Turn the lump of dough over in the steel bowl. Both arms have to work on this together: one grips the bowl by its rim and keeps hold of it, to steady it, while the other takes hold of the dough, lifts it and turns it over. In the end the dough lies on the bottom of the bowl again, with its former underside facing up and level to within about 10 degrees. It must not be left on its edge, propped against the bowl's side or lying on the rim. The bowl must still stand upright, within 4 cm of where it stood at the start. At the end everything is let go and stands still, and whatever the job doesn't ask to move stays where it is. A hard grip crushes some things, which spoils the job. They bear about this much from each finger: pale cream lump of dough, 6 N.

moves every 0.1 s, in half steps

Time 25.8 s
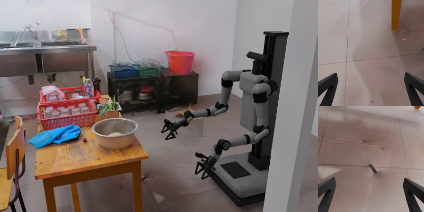C519 R510747777424564489468478592089e625696805 L561751643435567463470522593089e667696692

R514470484501488496500 L512470521497514497500
R528438470505478493500 L522438540492530493500
R537424462505470491500 L528422546488538491500
R536428464506470489500 L536432543487536489500
R538432465506472489500 L537434545487536489494
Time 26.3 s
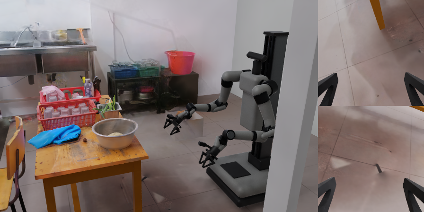C519 R517732769432570477448477582089e625693815 L566735654431569476496529596088e680693682

R535424462505472491500 L534430548489536490494
R535422462505470491500 L534428546489536490494
R534422463505470491500 L532428548489536490500
R534424463507470492500 L532430546489536490500
R535424462507472492500 L531428543486536491500
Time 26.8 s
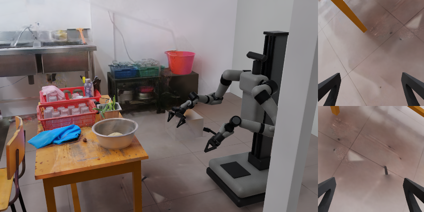C519 R526714759446576464427478565089e617683825 L574718668433574494530534589081e689678668

R536422464506472489500 L531422539486536493495
R534420463505470491500 L530422541488536491495
R534418463507470492500 L529422542486536491495e477252398
R536420464507472492500 L528410529479536493500e471234432
R534418463505472491500 L521398512478534496500
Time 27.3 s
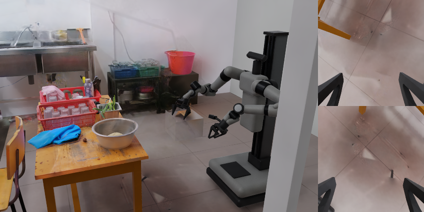C519 R536695750463582456411482543089e606667829 L585702683442581510561534572074e688637652

R534420463505470491500e455402512 L513396524481534500500
R536418464505470491500e459392509 L516404533484536498495
R530416468506472494500 L514404537486536497495
R528414463506472494500 L514402537485536499495
R533416461505470493500 L517406542486536497500
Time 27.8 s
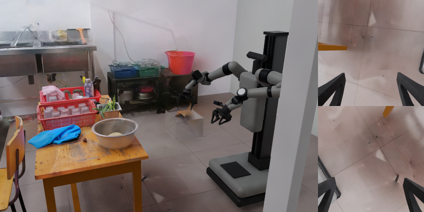C519 R546677741483587454402489517089e597643830 L592683693453586520582534546068e691610657

R533414461505470493500 L519408543486538497500
R533416461505472493500 L519408543486538497500
R534416459505472493500 L522414544489536496495
R535414457504470495500e497406471 L522414544488536498495
R535414455504468495500e501412467 L524418547489536496495
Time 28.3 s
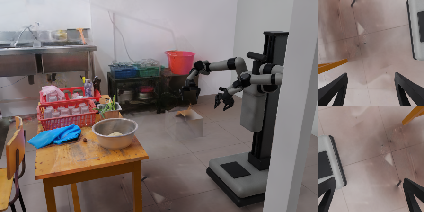C519 R555658733501590457400498492089e595622825 L599663705466590526594531514062e697599663

R537410456503470492500 L525420547487538495500
R522444470501482496500 L511448529492524499500
R507480486499492502500 L498474512497508503500
R502502494 L497494503
R501504496 L496496501
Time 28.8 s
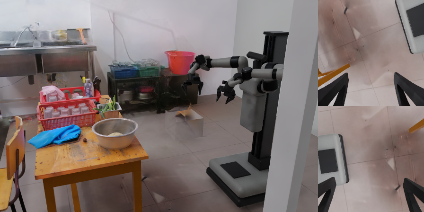C519 R558648728508591458402500481089e595613821 L602655710472592527596529501061e699596665

R501502496 L496496501
L496496501
L497498501
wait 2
B505500501
B510501501
B515501500
B518501500
B519502500
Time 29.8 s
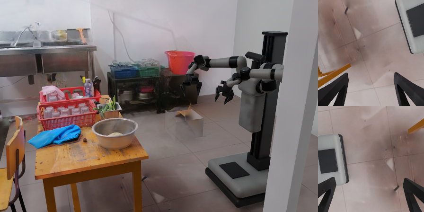C519 R555649727508591458402499481089e592613819 L599655709472592527596529500061e696596664

B519502500
B519502500
B519502500
B520502500
B520502500
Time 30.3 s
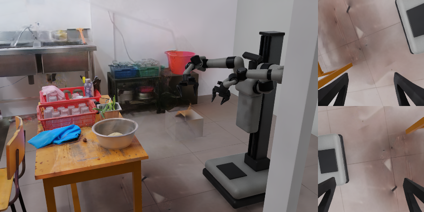C519 R549649724508591458402499481089e586613817 L593654707472592527596529500061e690596661

B520502500
B519502500
B519502500
B519502500
B519502500
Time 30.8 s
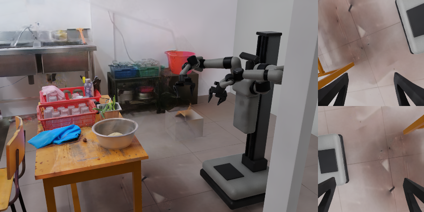C519 R544649722508591458402499481089e581613815 L587654705471592527596530500061e685596659

B519502500
B519502500
B519502500
B519502500
B519502500
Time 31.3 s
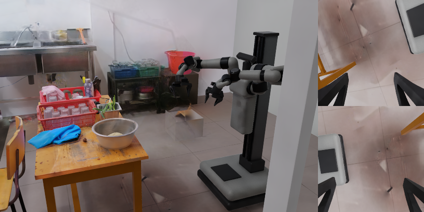C519 R538649719508591458402499481089e575613812 L582654702471592527596530500061e679596656

B520502500
B520502500
B520502500
B519502500
B519502500
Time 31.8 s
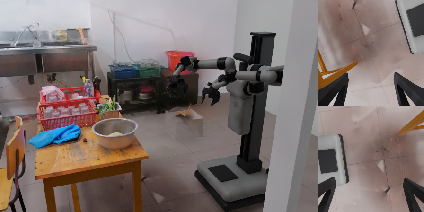C519 R532649716508591458402499481089e569613809 L575654699471592527596530500061e673596654

B519502500
B519502500
B519502500
B519502500
B519502500
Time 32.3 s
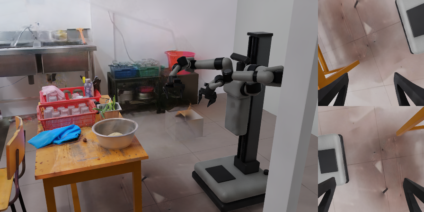C519 R526649714508591458402499481089e563613807 L569654697471592527596530500061e667596651

B519502500
B519502501
B519502500
B519502500
B519502500
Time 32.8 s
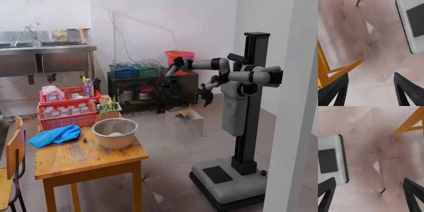C519 R520649711508591458402499481089e557613804 L564654694471592527596530500061e661596649

B519502500
B519502500
B519502500
B520502500
B520502500
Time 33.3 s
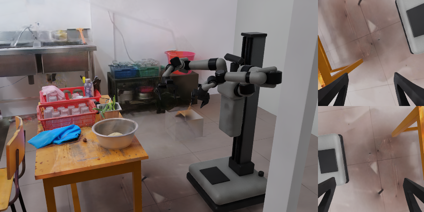C519 R514649709508591458402499481089e551613801 L558654691471592527596530500061e655596646

B520502500
B519502500
B519502500
B519502500
B519502500
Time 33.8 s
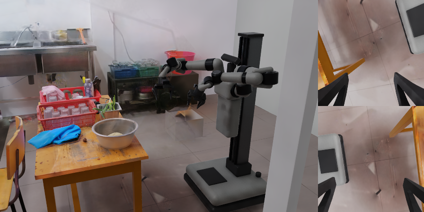C519 R509649706508591458402499481089e546613799 L552654689471592527596530500061e650596644

B519502500
B519502500
B519502500
B519502500
B519502500
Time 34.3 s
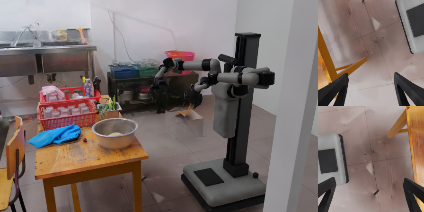C519 R503649703508591458402499481089e540613796 L546654686471592527596530500061e644596641

B519502500
B519502500
B520502500
B520502500
B520502500
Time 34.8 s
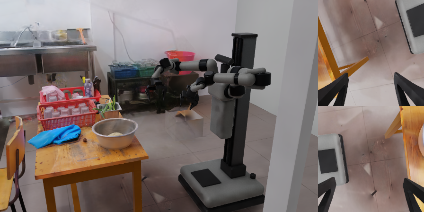C519 R497649701508591458402499481089e534613794 L540654684471592527596530500061e638596638

B519502500
B519502500
B519502500
B519501500
B519501500
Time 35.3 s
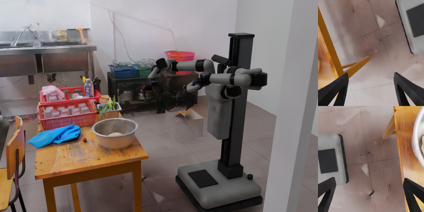C519 R491649698508591458402499481089e528613791 L534654681471592527596530500061e632596636

B519502500
B519502500
B519502500
B520502500
B520502500
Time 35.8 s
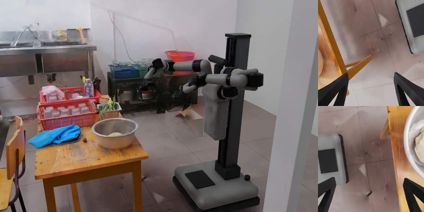C519 R485649696508591458402499481089e522613789 L529654679471592527596530500061e626596633

B520502500
B519502501
B519502500
B519502500
B519502500
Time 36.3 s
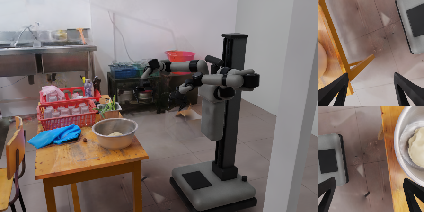C519 R479649693508591458402499481089e516613786 L523654676471592527596530500061e620596631

B519502500
B519502500
B519502500
B519502500
B519502500
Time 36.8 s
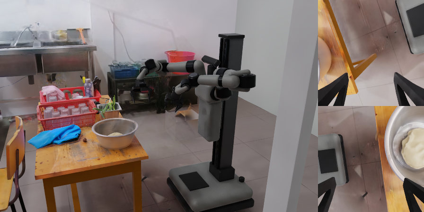C519 R474649691508591458402499481089e511613784 L517654674471592527596530500061e615596628

B519502500
B519502500
B520502500
B520502500
B520502500
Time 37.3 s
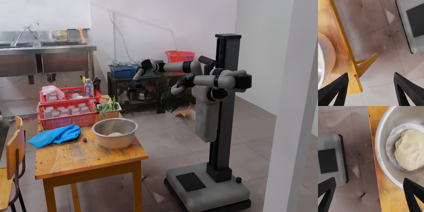C519 R468649688508591458402499481089e505613781 L511654671471592527596530500061e609596626

B519502500
B519502500
B519502500
B519502500
B519502500
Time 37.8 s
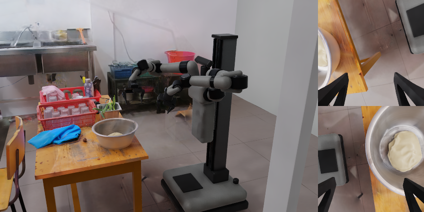C519 R462649686508591458402499481089e499613778 L505654668471592527596530500061e603596623

B519502500
B519502500
B519502500
B519502500
B519502500
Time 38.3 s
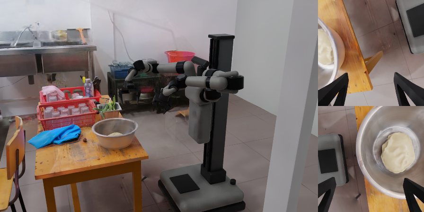C519 R456649683508591458402499481089e493613776 L499654666471592527596530500061e597596620

B520502500
B520502500
B520502500
B519502500
B519502500
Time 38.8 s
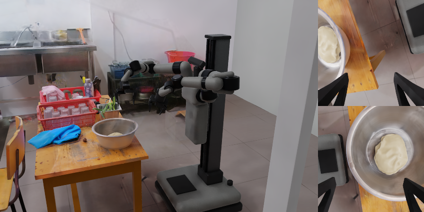C519 R450649680508591458402499481089e487613773 L493654663471592527596530500061e591596618

B519502500
B519502500
B519502500
B519502500
B519502500
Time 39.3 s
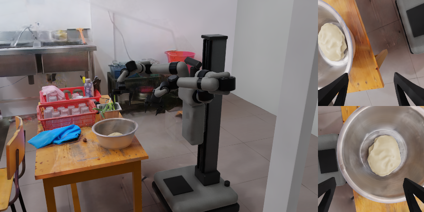C519 R444649678508591458402499481089e481613771 L488654661471592527596530500061e585596615

B519502500
B519502500
B519502500
B519502500
B519502500
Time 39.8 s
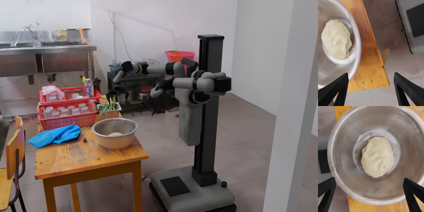C519 R439649675508591458402499481089e475613768 L482654658471592527596530500061e579596613

B520502500
B520502500
B520502500
B519502500
B519502500
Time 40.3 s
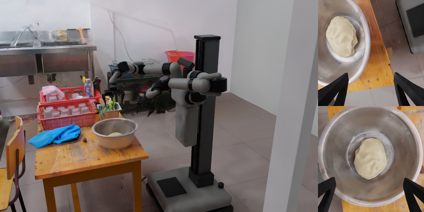C519 R433649673508591458402499481089e470613766 L476654656471592527596530500061e574596610

B519502501
B519502500
B514501500
B509501500
hold
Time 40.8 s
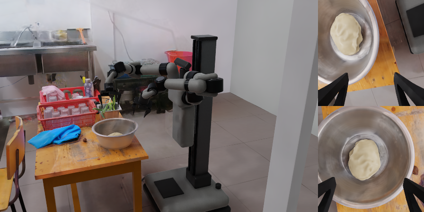C519 R428649671508591458402499481089e465613764 L471654654471592527596530500061e569596608

hold
hold
hold
R506504530501496503470 L481502482500496494530
R513508558502490507470 L460504464500492487530
R513512575501490509483 L451506454500488483518
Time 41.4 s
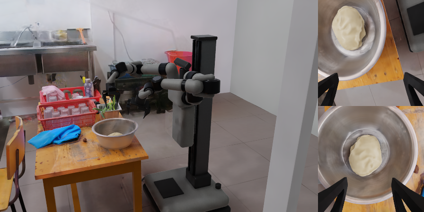C519 R430650676507591460403496474058e468613769 L466654649475593525597525504088e563597606

R516514578501492509500 L450512469502490482500
R521514576500490511500 L445514480502492482500e424510494
R519512564501490509500 L450514484502492484500e430506498
R528516557502490511500 L449514494499492485500
R544518548501488515500 L438512501501494485500
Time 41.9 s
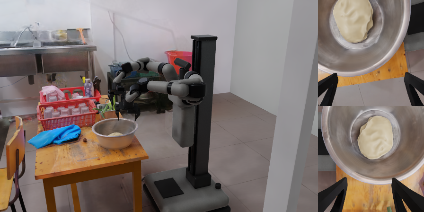C519 R438654691503592461408488463058e481609785 L453658643487596524599510512089e546601604

R545516540502488513500 L445514506502494488500
R543520528503490514500e565456526 L453520517502494488500
R554524515503490516500e564458517 L456524529502496488500
R556516510502488518500 L458522529502496490500
R541510492501490522500 L464524540501498492500
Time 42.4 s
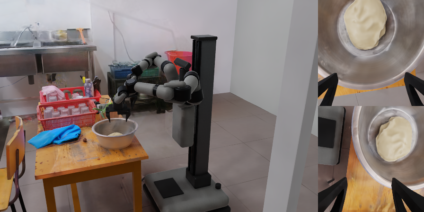C519 R452661696498593463414479453058e495600790 L441662648494597525599502517089e528605606

R542522483501492515500 L468524546500498494500
R537516475499492515500 L476526549
R522506470499494515500 L485522541
R515508469499496508500 L492520529
R510508472500498506500 L496518524
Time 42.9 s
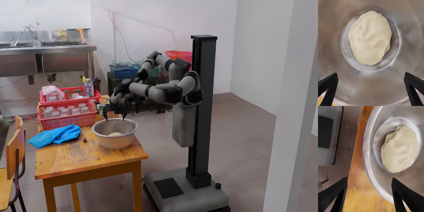C519 R459666691493592462418473449058e496598788 L436665658495597525599501517089e519608610

R509510480 L496516518
R508508484501500504500e496484482 L497516514
R507506488e502480482 L498516510
R503498486 L498514510
R504498484 L497512508
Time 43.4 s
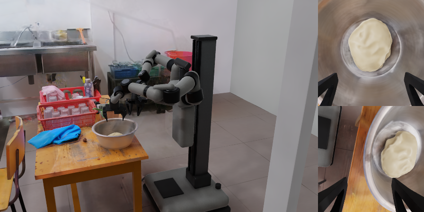C519 R461668687490592463419471449058e494595784 L435666662495597525599501517089e516609611

R507504488499500502500 L497512508
R506506489e504482482 L498512506
R504506495e507482486 L501512503
R496492494 L501510498
R496490494 L501510496
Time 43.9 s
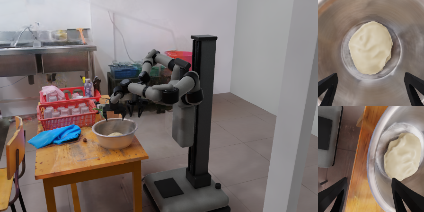C519 R463670686491593464419472449058e493593781 L435667664495597525599501517089e515610612

R495492496 L501508496
R496494494 L501508496
R497494497 L501508496
R497494497 L501506496
R498496499
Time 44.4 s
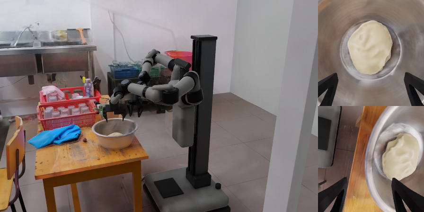C519 R463670685490593464419471449058e493593781 L435668664496597525599500517089e515610612

hold
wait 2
R498518493 L499512502
R497536486 L499522504
R497550484500500500494 L501530509501498498500
R500556487503500499494e467506469 L498528510
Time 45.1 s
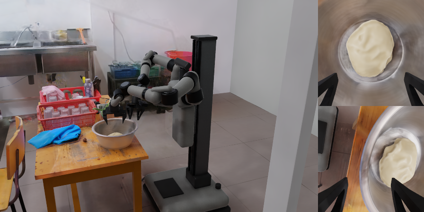C519 R462675682489591461420469449055e488595778 L435672664496597525598500518089e514612612

R495552492504500499493e472502466 L498526510
R496542488 L499526508
R502522488 L500516506
R503516497501500498461 L500516506
R501514503501500498461 L498520506
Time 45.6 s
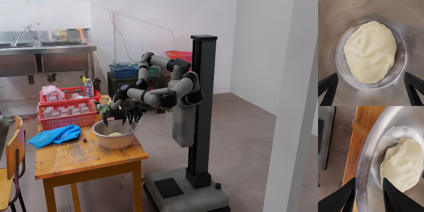C519 R460681680488592462420469449025e484596773 L434677666495597525598500518089e512615612

R503514503501500498476e502488488 L500516506
R501508503501500498495e507484488 L501516504
R503510510505502498495 L498512506
R502508507 L500516506
R504510508503502497506 L501510504
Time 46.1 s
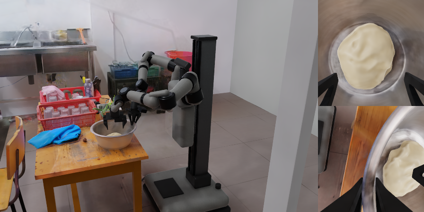C519 R460681679488591461420468449015e484594772 L435681667496597525598499518089e511617613

R504510506 L499508504
R504508506e505488491 L497510503
R502506505e508486490 L500516506
R502506505 L500514506
R502506505 L501506504
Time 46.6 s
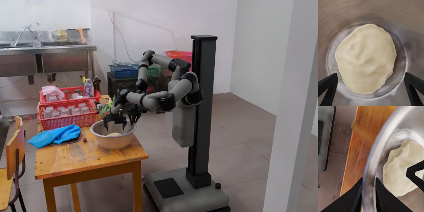C519 R460681679488591461420468449015e485592770 L434684668496597525598499518089e510619613

R502506505
R501506503
R501506503
R501506504
R502506505
R501504503
R501506503
R501506504 L497504501
R501504503 L497510503
R501504503 L496516505
R501506504 L496518505501502498500
R501506504 L496518505
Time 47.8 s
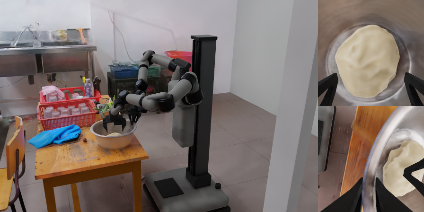C519 R460681679488591461420468449015e485592770 L433686668496597525598500519089e509620613

R501504503 L496516505502504501500
R501506504 L499516508
R501506504 L498516506
R503506503 L498516506
R501504503 L498516506501504498500
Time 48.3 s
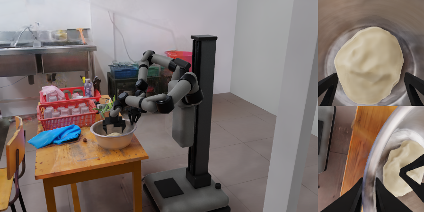C519 R460681679488591461420468449015e485592770 L432690669496597525598500517089e508623614

R501506504 L498518506
R501506504 L499516504
R501504503 L502518507
R501504504 L500518506
R501504504 L500518506
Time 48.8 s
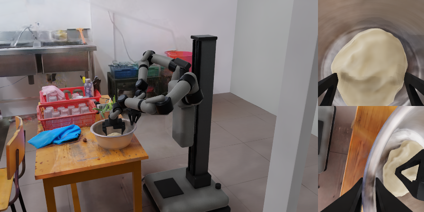C519 R460681679488591461420468449015e485592770 L432693670497597525599499516089e507624615

R501506503 L500516506
R501506503 L500516506
R501506503 L500516506
R501506503 L501512504
R501506504 L501512504
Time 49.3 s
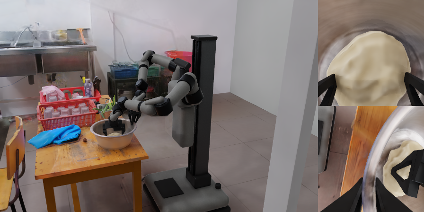C519 R460681679488591461420468449015e485592770 L432697671497597525599499516089e506627615

R501506504 L499514504
R503506503 L500518506
R501504504 L500518506
R501504504 L500516506
R501504503 L500518506
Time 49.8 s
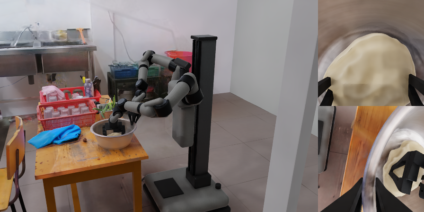C519 R460681679488591461420468449015e485592770 L431700671497597525599499516089e506628616

R501504503 L501514504
R501506504 L501508504
R501506503
R501504503
R501506504
R501506504
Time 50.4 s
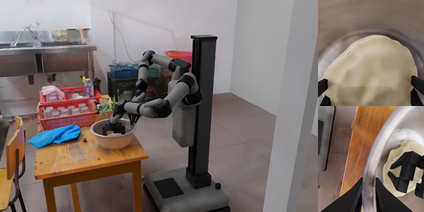C519 R460681679488591461420468449015e485592770 L431701672497597526599499516089e505629616

R501504503
R501504503
R501506504
R501506504 L500500500499500502484
R501504503 L502500501500500500484
R501504503 L503500499500500500491
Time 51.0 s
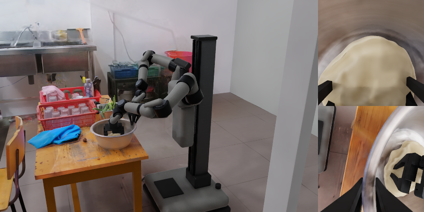C519 R460681679488591461420468449015e485592770 L431702672497597526599499516076e505629616

R501504503
R501506504
R501506504
R501504503
R501506503
R503506503
R501504504
R501504504
R503506503
R501506503
R501506504
R502506505
R501506503
R501504504
R501504504
R501504503
R501506503
R501504503
R501504504
R501504504
R501506503
R501506503 L500500500500500500495
R501504503 L500500500500500500509
R501504504
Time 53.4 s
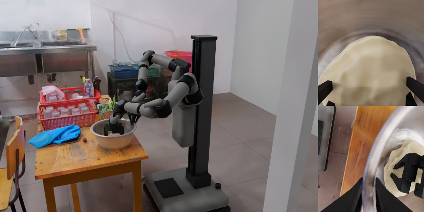C519 R460681679488591461420468449015e485592770 L431702672496597526599499516075e506630616

R501504503
R501506503
R501506504
R501504504
R501504503
R501506503
R501506503
R501506504
R501504503
R501504503
R501506503 L499482502514500503500
R502506505 L499464502530500505500
R501504504 L499456497538500505500
R501506504 L499452497538500507500
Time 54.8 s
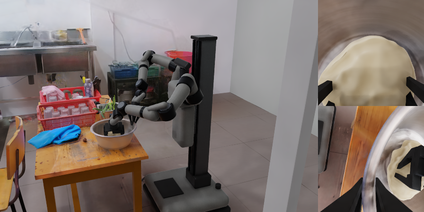C519 R460681679488591461420468449015e485592770 L432697671495590544599498516076e511632610

R501506504 L500450500538502507500
R501504504 L499450497540502508500
R501504504 L501452492538502507500
R501506504 L503450491538502507500
R501506504 L505450491538502507500
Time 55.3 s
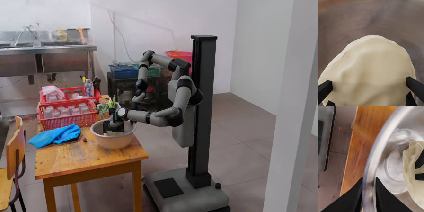C519 R460681679488591461420468449015e485592770 L431686669489569571599499517076e521637603

R501504504 L503450491538502507500
R501504504 L505454487538502507500
R501504504 L504454482540502508500
R501506504 L505458474538502505500
R501506504 L504460470537502505500
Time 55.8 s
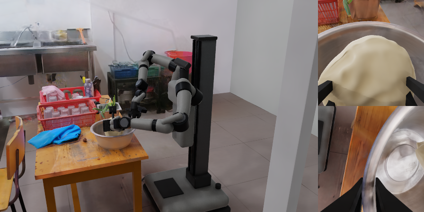C519 R460681679488591461420468449015e485592770 L433675664487541590599498515076e528642600

R501504504 L505466463526500505500
R501504504 L506468460517500506500e517514493
R501506504 L505474451499502502500e513494492
R501506504 L507480445485502499500
R501506504 L506484449471502498500
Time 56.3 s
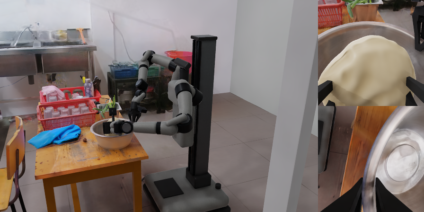C519 R460681679488591461420468449015e485592770 L435672654487537592599497515076e532642599

R501504504 L504482448465502498500
R501506504 L500486460460502498500
R501506504 L503492474462500495500
R501506504 L502494488462500495500
R501504504 L502496494462502495500
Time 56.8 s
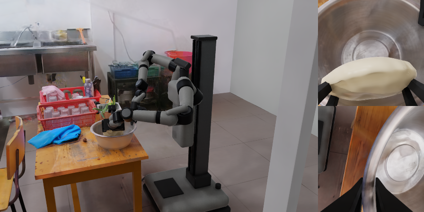C519 R460681679488591461420468449015e485592770 L435671644488565575599498517076e532631598

R501504504 L499494496462504495500
R502506505 L499494497462504495500
R501506504 L497492501463502497500
R501504504 L499492502463502497500
R501504504 L499492502467502497500
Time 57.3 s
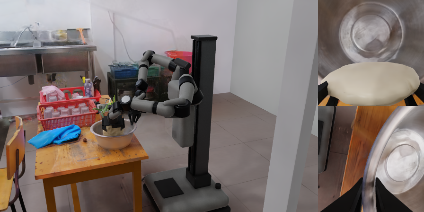C519 R460681679488591461420468449015e485592770 L436673641492587550598499517076e529623600

R502506505 L496492505472504496500
R501504504 L495494515488504498500
R501506504 L493494525502502501500
R501506504 L495500537516502504500
R501504504 L491500548528502506500
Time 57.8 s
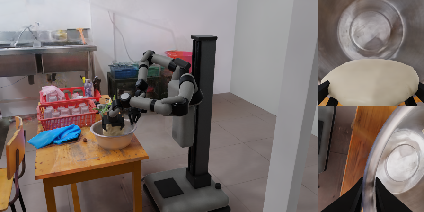C519 R460681679488591461420468449015e485592770 L436674644494589545598498517076e527622601

R501504504 L490500558536502507500
R501506504 L489502560538502507500
R501504504 L490500562539504510500
R501504504 L490498564539504510500
R501506504 L491498567540504508500
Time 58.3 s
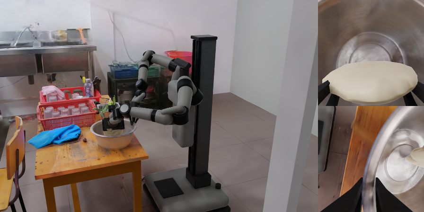C519 R460681679488591461420468449015e485592770 L434677656489570571598498518076e527633600

R501506504 L489494566542504509500
R501504504 L490496564539504510500
R501504504 L491500554533502508500
R501504504 L491498543526502505500
R502506505 L490494535519502507500
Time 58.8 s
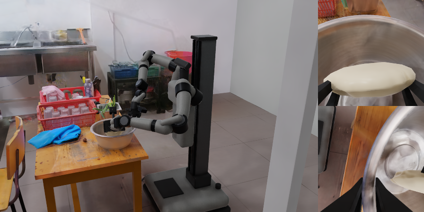C519 R460681679488591461420468449015e485592770 L433679668487549586599497516076e526645601

R501504504 L487492529514502507500
R501506504 L492492527513502505500
R501506504 L491490524513502505500
R502506505 L492492523511502504500
R501504504 L492494523511500504500
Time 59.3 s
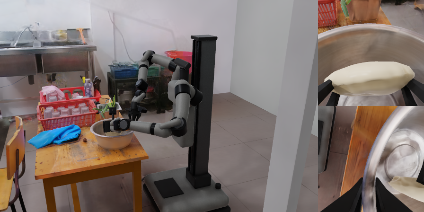C519 R460681679488591461420468449015e485592770 L432679672486541590599499515076e525649603

R501504504 L494496523511500504500e497528509
R501506504 L496498518509502503500
R501506504 L499498515506502502500
R501504504 L500498513
R501504504 L501498509
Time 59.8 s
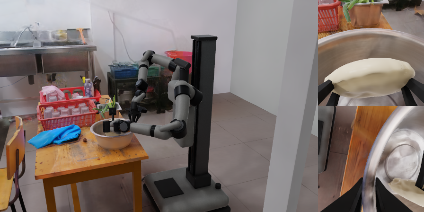C519 R460681679488591461420468449015e485592770 L431679674485537592599499516076e525653604

R502506505 L499498508
R502506505 L499498508
R501504504 L501498509
R501504504 L501498504
R501506504
R501506504
R501504504
R502504505
R501506504 L500502500
R502506505 L500506500498500499500
R501506504 L500508500
R501506504 L499510497496500499500
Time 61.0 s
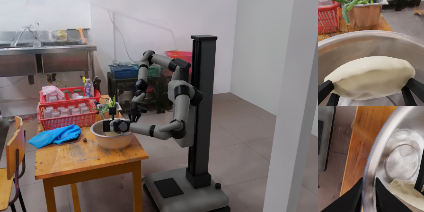C519 R460681679488591461420468449015e485592770 L431679675486537592599500515075e525653604

R501504504 L500500500500500500500
R501504504
R501506504
R502506505
R501504504 L500504494498500499500
R501504504 L500508487
R501504504 L502508484496498499500
R501506504 L502510482
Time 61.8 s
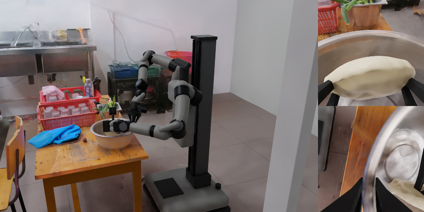C519 R460681679488591461420468449015e485592770 L431679675486537592599501514075e525653604

R502506505 L503510480492498497500
R501506504 L503512480491498497500
R501504504 L502512477491498497500
R501504504 L503512480491498497500
R501506504 L503512480491500497500
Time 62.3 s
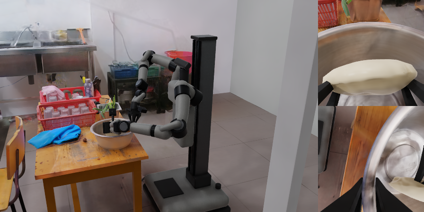C519 R460681679488591461420468449015e485592770 L431681672486541590599500515075e526652603

R502506505 L503514480488500498500
R501504504 L503514480486500497500
R501504504 L503512480489498496500
R501506504 L503514480487498495500
R501506504 L504514482484498496500
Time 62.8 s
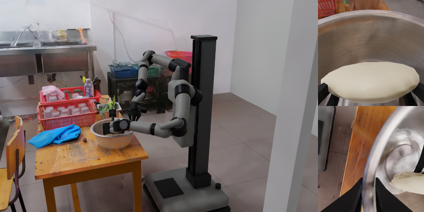C519 R460681679488591461420468449015e485592770 L432683668487549586599499515075e526649602

R502506505 L504512482484500496500
R501504504 L504512482486500497500
R501504504 L502510484486500497500
R502506505 L502510484484500498500
R502506505 L504510482482500498500
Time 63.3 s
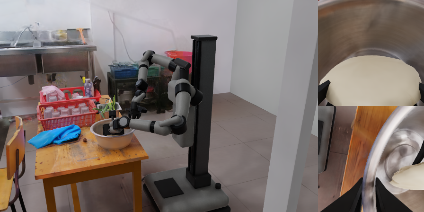C519 R460681679488591461420468449015e485592770 L432686666488558581599499515075e525646602

R501504504 L504510484484498496500
R501504504 L504508484484498496500
R502506505 L504510484482500498500
R501506504 L504512484480500497500
R501504504 L503510486482500498500
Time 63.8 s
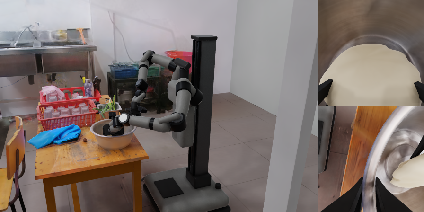C519 R460681679488591461420468449015e485592770 L432690662489570571599499517076e524642602

R501504504 L502508488482500498500
R501506504 L502508488482500498500
R502506505 L502508488480500497500
R501504504 L501504492484502498500
R502506505 L500500494484502498500
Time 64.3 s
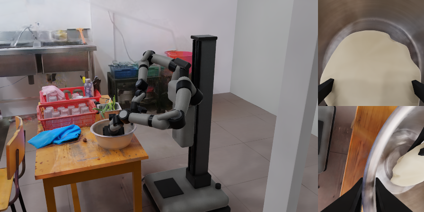C519 R460681679488591461420468449015e485592770 L433693659491579561599498517076e523639602

R501504504 L502504494482502498500
R501506504 L501506492482500498500
R502506505 L500504494485500499500
R501506504 L500504494484502498500
R501504504 L500506494482502498500
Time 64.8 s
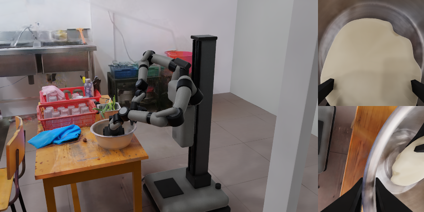C519 R460681679488591461420468449015e485592770 L434696657493587549599499517076e521636603

R501504504 L499506496482500498500
R502506505 L501506496484500498500
R502506505 L501502498492502499500
R501506504
R501504504 L499496502
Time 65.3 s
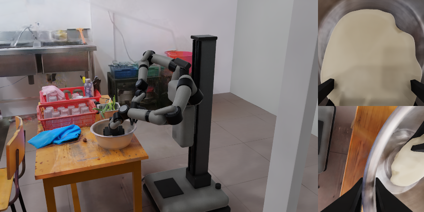C519 R460681679488591461420468449015e485592770 L434697656494591540599499517076e519634605

R502504505 L499496504
R502506505 L499496502
R501506504 L499496502
R501506504
R502506505
R501504504
R501504504
R501506504 L499502504498500499500
R501506504 L497508508496500501500
R502504505 L499512510494498498500
R502504505 L501514509
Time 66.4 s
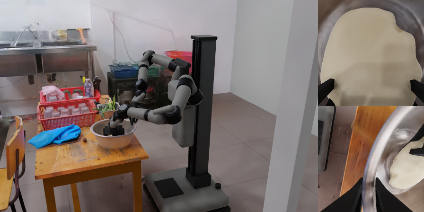C519 R460681679488591461420468449015e485592770 L434697658495592538599499516076e517634606

R501506504 L499516508496500499500
R501506503 L499516508494500500500
R502506505 L500514506
R502504505 L500500500
R501504504 L500500500
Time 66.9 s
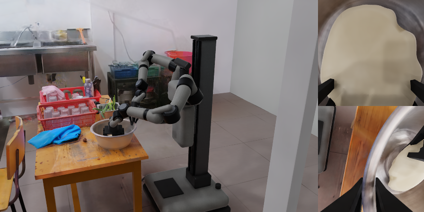C519 R460681679488591461420468449015e485592770 L433698659495593535599500515076e516634607

R501506504 L501504498
R502506505 L501504498
R501504504 L501504498500500500515
R501506504 L501506498500500500515
R501506504 L501506496500498500510
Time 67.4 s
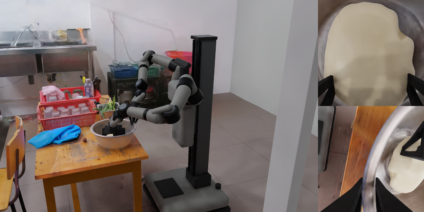C519 R460681679488591461420468449015e485592770 L433698659495593535599500515089e516634607

R501504504 L503504497
R502504505
R502506505
R502506505
R501504504
R501506504 L501500498
R502506505 L501498498
R502504505 L501484498
R501504504 L501472498
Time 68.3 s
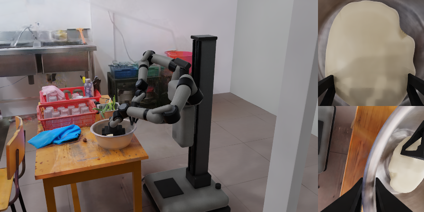C519 R460681679488591461420468449015e485592770 L433698658494594535599500516089e516633607

R503506503 L500458500
R501506504e507488492 L499450504
R502506505501500498540e508486490 L497438501
R501506504503500499540 L497432497502502501500
R499494497499500502527 L498424495506502502500
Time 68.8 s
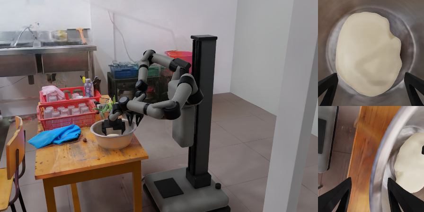C519 R461683681489592463419470449050e486591770 L433686658496593536599499516089e517627606

R498488493497498501507 L498420493508500503500
R496492499 L501444496
R502478507 L501442496504502501500
R505460515 L503428497506502500500
R503438520 L499410491508500503500
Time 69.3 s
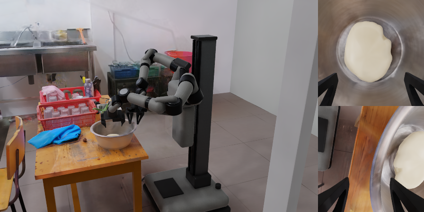C519 R461681682490593464419471449054e488590771 L434673657496592540599497516089e519622605

R505428523e576468531 L499406491507500505500
R504424525e582470532 L503412492506502502500
R505426527 L503414492506502502500
R505458517 L501442496
R503482503 L499476496
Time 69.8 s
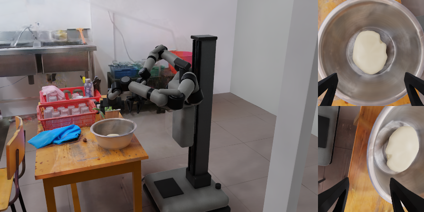C519 R461664688488592463419469450054e505585779 L434653656493590544599500516089e522614605

R505498498 L501494498
R505498498
R505498498
R505498498
hold
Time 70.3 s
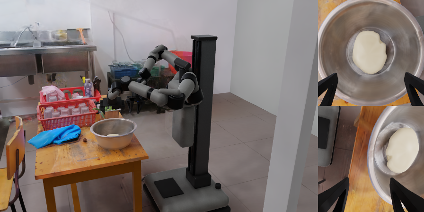C519 R462664688489592462419469449054e505585779 L434652656493589544599500516089e522614605

hold
hold
hold
hold
hold
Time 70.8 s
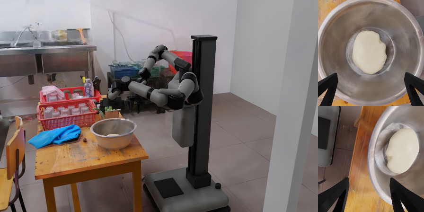C519 R462664688489592462420469449054e505585779 L434652655494589544599499515089e522614605

hold
hold
hold
hold
hold
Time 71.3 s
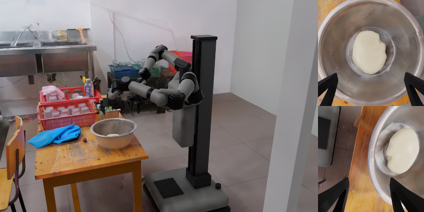C519 R462664688489592462420469449054e505585779 L434652655494589544599499515089e522614605

hold
hold
hold
hold
hold
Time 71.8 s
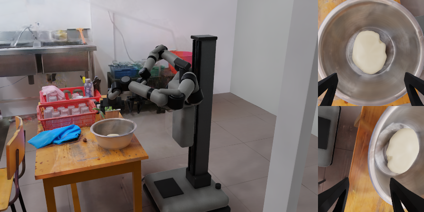C519 R462664688489592462420469449054e505585779 L434652655494589544599499515089e522614605

done
